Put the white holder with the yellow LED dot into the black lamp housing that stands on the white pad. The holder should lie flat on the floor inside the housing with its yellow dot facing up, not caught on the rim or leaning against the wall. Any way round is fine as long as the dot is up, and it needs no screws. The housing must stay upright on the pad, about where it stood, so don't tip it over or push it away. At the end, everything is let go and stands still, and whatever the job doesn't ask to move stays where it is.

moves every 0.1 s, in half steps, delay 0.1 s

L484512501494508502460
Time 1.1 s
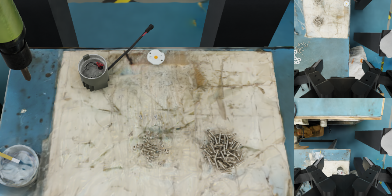C563 R431564329499600502498498600085e430477445 L559565330502600505499495600085e560476444

L469522504489518502460
L439546510491536504460
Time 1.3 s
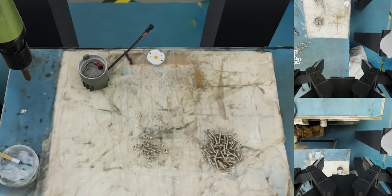C563 R431564329499600502498498600085e430477445 L559565329502600504500495600075e560476444

L414566520493548505469
L388588528495562503484
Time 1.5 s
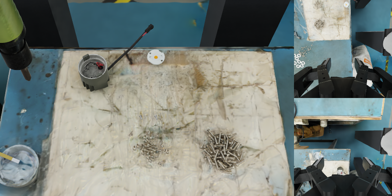C563 R431564329499600502498498600085e430477445 L555567329502600502509498600047e561476444

L373600531498570504495
L366614531499578503500
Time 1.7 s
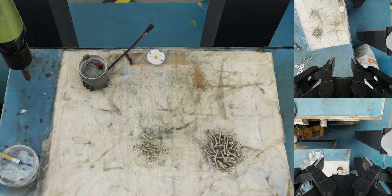C563 R431564329499600502498498600085e430477445 L547573330502600500524499597036e563476444

L362626529502582503500
L364638525504584502500
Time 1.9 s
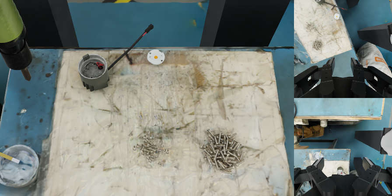C563 R431564329499600502498498600085e430477445 L538580332502600498543501590036e565475442

L368648523507586500500
L378654521509584499500
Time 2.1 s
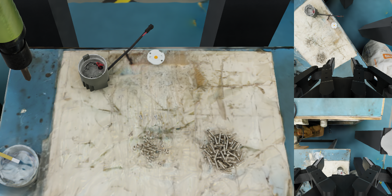C563 R431564329499600502498498600085e430477445 L528588334502600496561502579036e566473435

L386656518510582500500
L404654515510574500500
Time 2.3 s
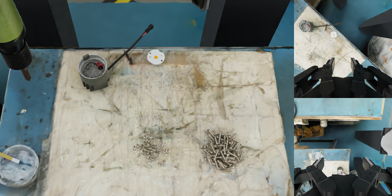C563 R431564329499600502498498600085e430477445 L519598335502600496577501564036e563470425

L419650512509570499500
L440636508507554500500
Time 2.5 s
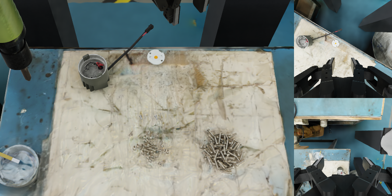C563 R431564329499600502498498600085e430477445 L512608336501600497588501548036e558469413

L454624500506542498500
L471600496506528498500
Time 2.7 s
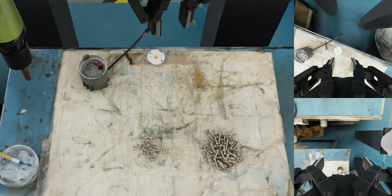C563 R431564329499600502498498600085e430477445 L508617337500600498593501536036e552469402

L481578494503516498500
L488550494503510498500
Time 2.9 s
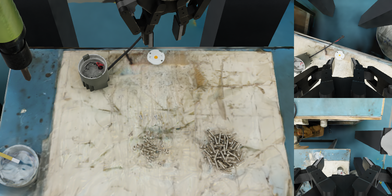C563 R431564329499600502498498600085e430477445 L506624338501600499595500530036e548471394

L493530493502506499500
L498516494
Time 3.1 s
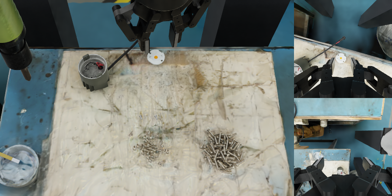C563 R431564329499600502498498600085e430477445 L505627338501600500596499528036e545472390

L500510493
L501510494
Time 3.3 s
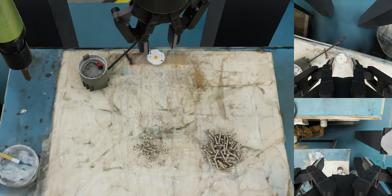C563 R431564329499600502498498600085e430477445 L505628337501600500596499528036e545473389

L502510496
L502510496
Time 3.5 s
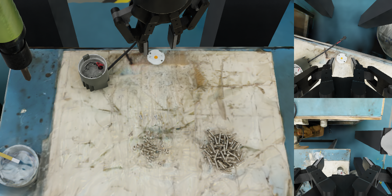C563 R431564329499600502498498600085e430477445 L505628337501600499596499527036e545473389

L501510497
L499508498
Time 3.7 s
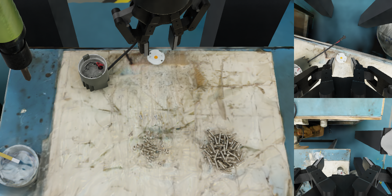C563 R431564329499600502498498600085e430477445 L505628337501600499596499527036e545473388

L497506499
hold
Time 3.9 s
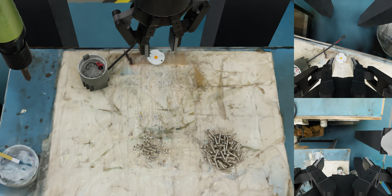C563 R431564329499600502498498600085e430477445 L506629337501600500596499527036e544473387

hold
hold
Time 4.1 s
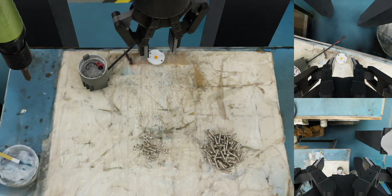C563 R431564329499600502498498600085e430477445 L505629337501600500596499526036e544473387

hold
hold
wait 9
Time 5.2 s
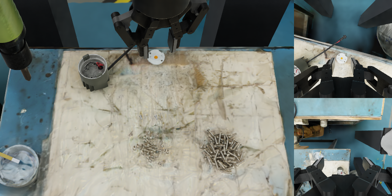C563 R431564329499600502498498600085e430477445 L505629337501600500596499527036e544473387

hold
L498504501
L497510502
L495514503
L495520503
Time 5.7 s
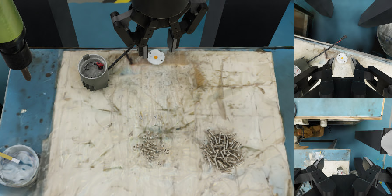C563 R431564329499600502498498600085e430477445 L505629337501600499596499527036e544473387

L498526504
L499528503
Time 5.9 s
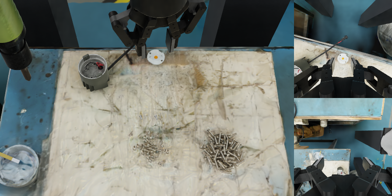C563 R431564329499600502498498600085e430477445 L504629337501600499596499527036e544474386

L501530502
L503526501
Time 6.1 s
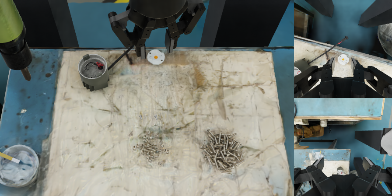C563 R431564329499600502498498600085e430477445 L504630337501600499596499527036e543474386

L502524499
L502522499
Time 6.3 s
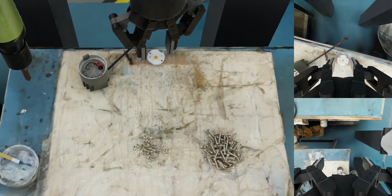C563 R431564329499600502498498600085e430477445 L504631337501600499596499527036e543474385

L499520498
L499518498
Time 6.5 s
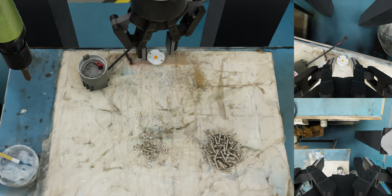C563 R431564329499600502498498600085e430477445 L505632337501600499596499527036e543475384

L499516498
L499516498
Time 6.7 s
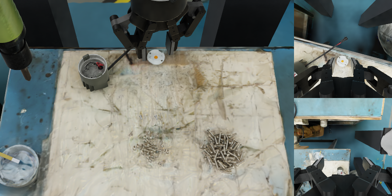C563 R431564329499600502498498600085e430477445 L504632337501600499596499527036e542475384

L499514498
L499514498
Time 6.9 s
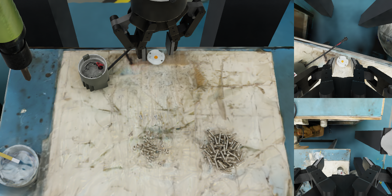C563 R431564329499600502498498600085e430477445 L505632337501600499596499527036e542475383

L498510497
L498506497
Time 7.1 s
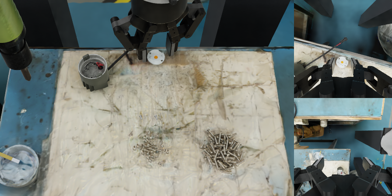C563 R431564329499600502498498600085e430477445 L505633338501600499596499527036e542475382

L498502497
hold
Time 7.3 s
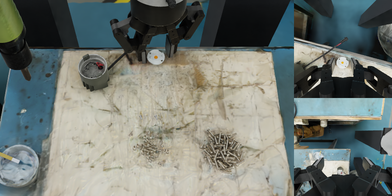C563 R431564329499600502498498600085e430477445 L504634337501600500596499527036e541476382

hold
L499500498500500500464
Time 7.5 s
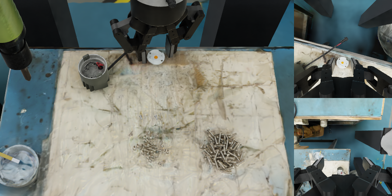C563 R431564329499600502498498600085e430477445 L504634337501600500596499527036e541476382

L499500498500500500464
L501498497500500500466
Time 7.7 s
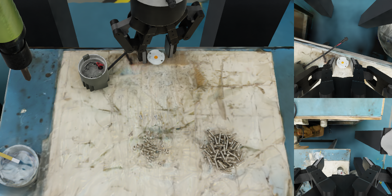C563 R431564329499600502498498600085e430477445 L504634337501600499596499527028e541476382

L500500500
hold
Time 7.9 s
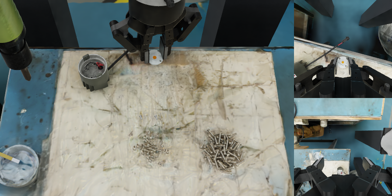C563 R431564329499600502498498600085e430477445 L504634337501600499596499527022e541476382

hold
L500500500500500500514
L500476500500500500478
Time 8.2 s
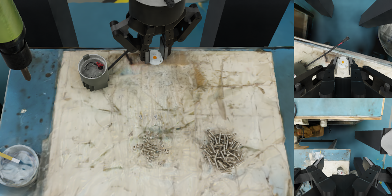C563 R431564329499600502498498600085e430477445 L504634337501600499596499527022e541476382

L500454500500500500478
L493414497500500500472
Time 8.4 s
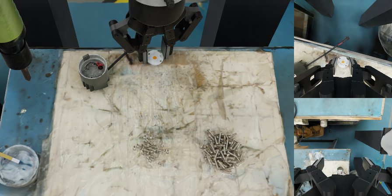C563 R431564329499600502498498600085e430477445 L504634337501600499596499527025e541476382

L488376496500500500478
L453378481498502501478
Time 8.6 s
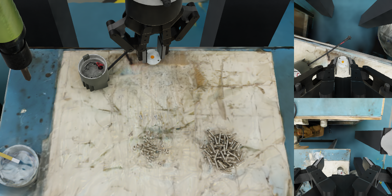C563 R431564329499600502498498600085e430477445 L502631336501600500596499528022e542475384

L424392467498504501478
L408432461
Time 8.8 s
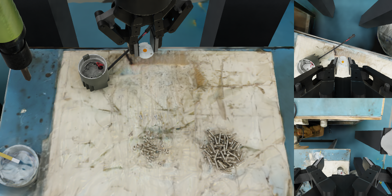C563 R431564329499600502498498600085e430477445 L498623334502600499596499527022e544473390

L399470463
L415496471
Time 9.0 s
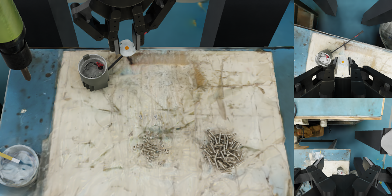C563 R431564329499600502498498600085e430477445 L491617330501600498597500526022e545472391

L430514480
L459518490
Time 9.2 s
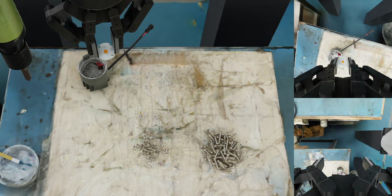C563 R431564329499600502498498600085e430477445 L485616327500600498596501526022e543473389

L479512498
L495502503
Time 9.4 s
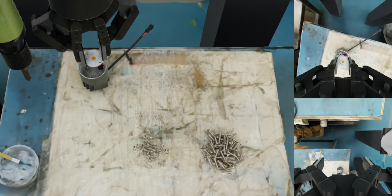C563 R431564329499600502498498600085e430477445 L481618326500600499596500526022e540475385

L502492506
L502486506
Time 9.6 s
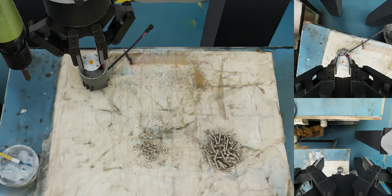C563 R431564329499600502498498600085e430477445 L480619326500600499596500527022e539476384

L503486505
L503486505
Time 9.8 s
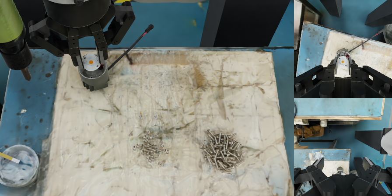C563 R431564329499600502498498600085e430477445 L480619326501600500596499526022e539476384

L503486505
L505488504
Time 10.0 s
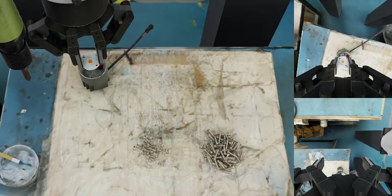C563 R431564329499600502498498600085e430477445 L480619326501600500597499526022e539476384

L507488503
L508490502
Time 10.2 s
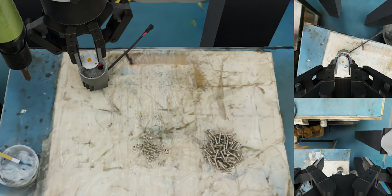C563 R431564329499600502498498600085e430477445 L480619326501600500597499526022e539475384

L508494502
L507498503
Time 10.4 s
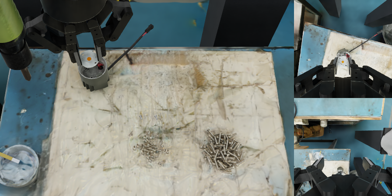C563 R431564329499600502498498600085e430477445 L480618326501600500597499526022e540475385

L506502505
L505504507
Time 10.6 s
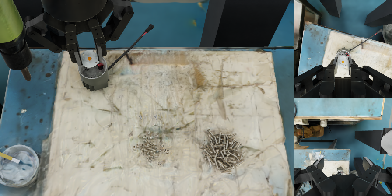C563 R431564329499600502498498600085e430477445 L480617326501600500596499526022e540475385

L503504505
hold
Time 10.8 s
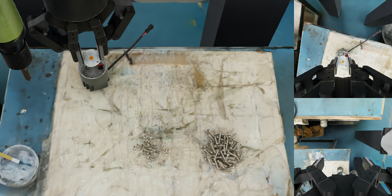C563 R431564329499600502498498600085e430477445 L481618326502600500596498526022e540475385

hold
hold
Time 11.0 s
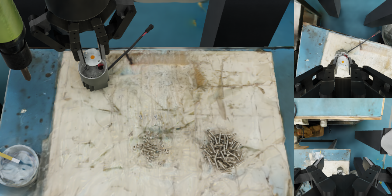C563 R431564329499600502498498600085e430477445 L481618327502600500596498526022e540475385

hold
hold
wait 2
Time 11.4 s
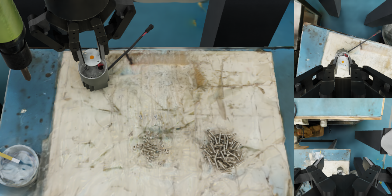C563 R431564329499600502498498600085e430477445 L481618327501600500596499526022e540475385

hold
L499506498
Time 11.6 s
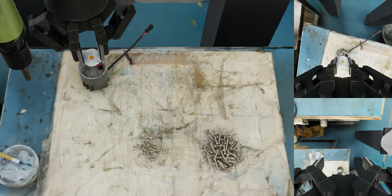C563 R431564329499600502498498600085e430477445 L481618326501600500596499526022e540475385

L498510497498498501490
L498518494
L498524494
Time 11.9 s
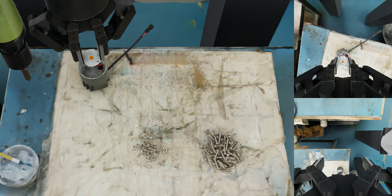C563 R431564329499600502498498600085e430477445 L481618326501600499597500526022e540475385

L499528496
L497530495
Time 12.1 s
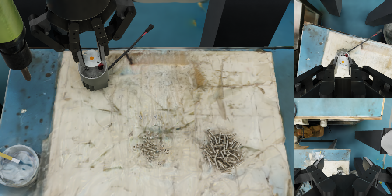C563 R431564329499600502498498600085e430477445 L481618326501600498597500526022e540475385

L495528493
L495526493
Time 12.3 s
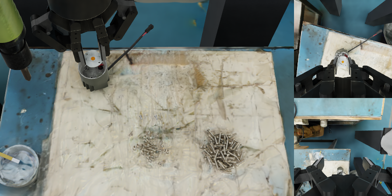C563 R431564329499600502498498600085e430477445 L481619327500600498597500526022e540475385

L494524492
L494522492
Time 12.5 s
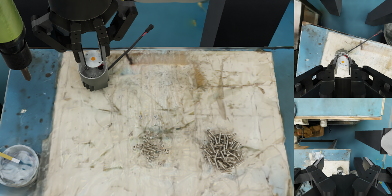C563 R431564329499600502498498600085e430477445 L481619327500600498596500526022e540475385

L494522492
L494522492
L494520492
L493516493
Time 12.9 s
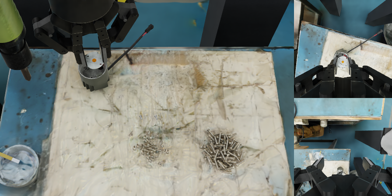C563 R431564329499600502498498600085e430477445 L482620327501600498596500527022e540475384

L490508492
L488502494
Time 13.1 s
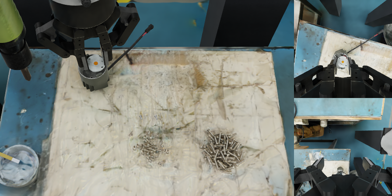C563 R431564329499600502498498600085e430477445 L482622326501600499596500527022e539476383

L491496497
L496494501
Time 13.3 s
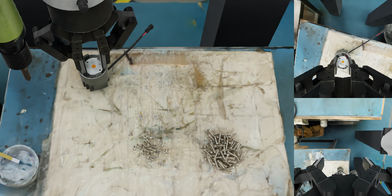C563 R431564329499600502498498600085e430477445 L481622326500600499596500527022e538477382

L499494503
L503496505
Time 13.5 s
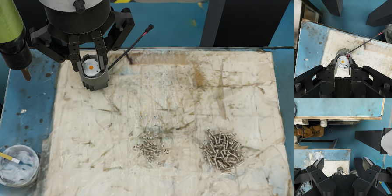C563 R431564329499600502498498600085e430477445 L480622325500600499596500527022e538477381

L503496505
L505496504
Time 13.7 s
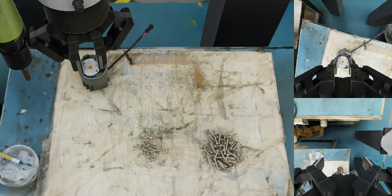C563 R431564329499600502498498600085e430477445 L480622325500600499596500527022e538477381

L505496504
L505496504
L504496502
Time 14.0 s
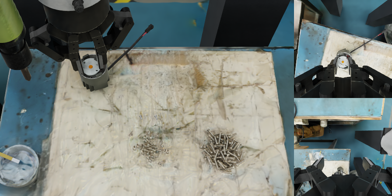C563 R431564329499600502498498600085e430477445 L480622325500600499596500527022e538477381

L504496502
L503496501
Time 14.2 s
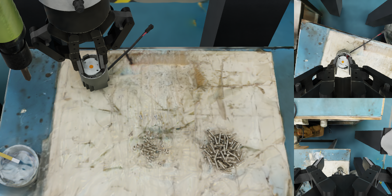C563 R431564329499600502498498600085e430477445 L480622326501600499596500527022e538477381

L501496502
L501496502
L501496502
L501496502
L503496501500500500528
L503496501500500500528
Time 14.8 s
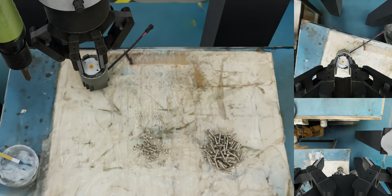C563 R431564329499600502498498600085e430477445 L480622326501600499596500527022e538477381

L503496501500500500528
L501498502500500500518
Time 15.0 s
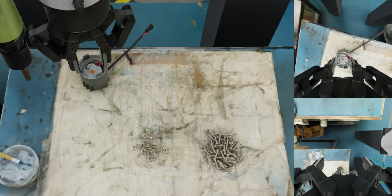C563 R431564329499600502498498600085e430477445 L480622326501600499596499527038e538477382

L501500502500500500507
hold
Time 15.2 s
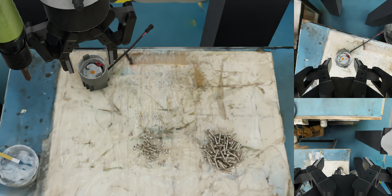C563 R431564329499600502498498600085e430477445 L480621325501600499596500527050e538476382

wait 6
L500482500
L500462500
L500436500
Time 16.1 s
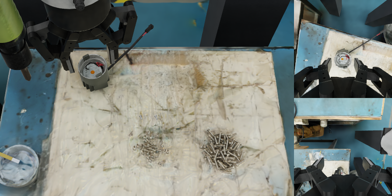C563 R431564329499600502498498600085e430477445 L481621326501600499596499527051e539476382

L499414503
L498414504
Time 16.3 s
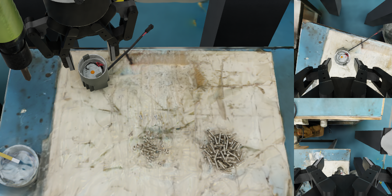C563 R431564329499600502498498600085e430477445 L481618325502600499596499527051e540475385

L496424505
L496452505
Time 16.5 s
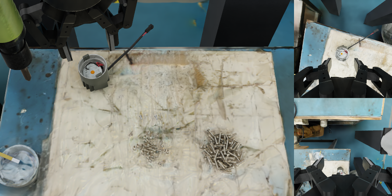C563 R431564329499600502498498600085e430477445 L481611325502600498596498528051e543473389

L496476505503504505500
L496496505505504504500
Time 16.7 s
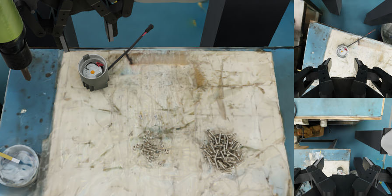C563 R431564329499600502498498600085e430477445 L481607325502600497596499529051e544472393

L495504506505504504500
L496506505505504504500
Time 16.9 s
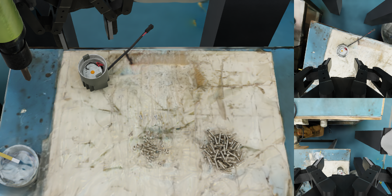C563 R431564329499600502498498600085e430477445 L481606325502600497596499529051e545472393

L493504505505504504500
L495504503504504502500
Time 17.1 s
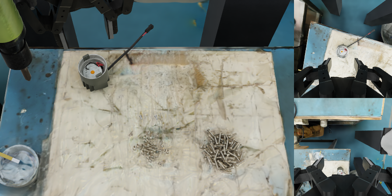C563 R431564329499600502498498600085e430477445 L481606326502600498596499528051e545472393

L497504499
L499504498
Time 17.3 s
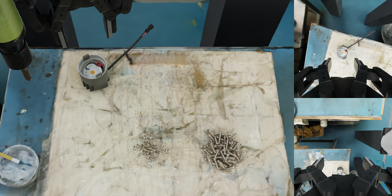C563 R431564329499600502498498600085e430477445 L481606326501600498596500527051e545472393

L498504497
L498504497
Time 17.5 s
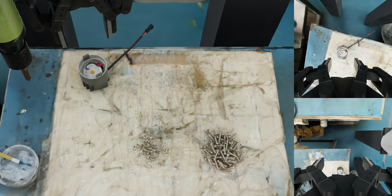C563 R431564329499600502498498600085e430477445 L481606326501600499596500527051e545472393

L499504498
L497502499
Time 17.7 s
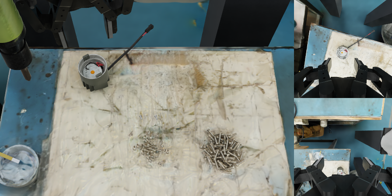C563 R431564329499600502498498600085e430477445 L481606326501600499596499527051e545472393

L496502498
L496502498
L496502498
L496502498
L496502498
L496502498
L495500496
L497500495
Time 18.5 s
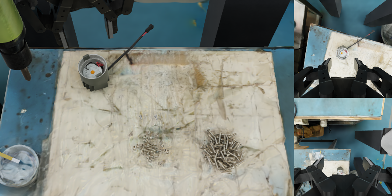C563 R431564329499600502498498600085e430477445 L481607326501600499596499527051e545472393

L498498497
hold
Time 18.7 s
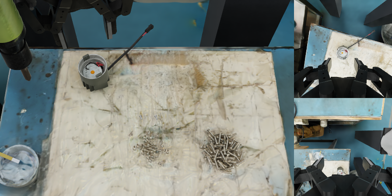C563 R431564329499600502498498600085e430477445 L481607326501600499596499527051e544472393

hold
hold
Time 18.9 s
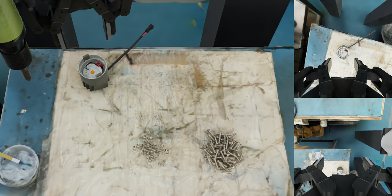C563 R431564329499600502498498600085e430477445 L480607326501600499596500527051e544472393

hold
hold
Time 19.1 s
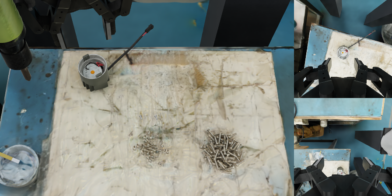C563 R431564329499600502498498600085e430477445 L480607326501600499596500527051e544472393

hold
hold
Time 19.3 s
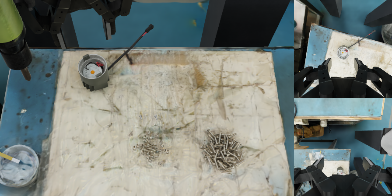C563 R431564329499600502498498600085e430477445 L480607326501600499596500527051e544472393

hold
hold
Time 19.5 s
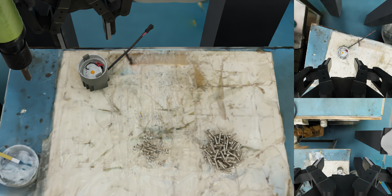C563 R431564329499600502498498600085e430477445 L480607326501600499596500527051e544472393

hold
hold
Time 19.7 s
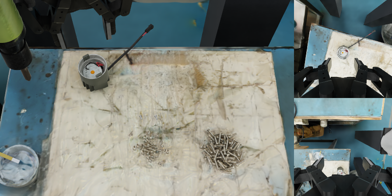C563 R431564329499600502498498600085e430477445 L480607326501600499596499527051e544472393

hold
hold
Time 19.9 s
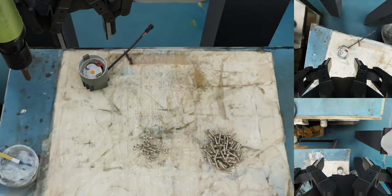C563 R431564329499600502498498600085e430477445 L480607326501600499596499527051e544472393

done
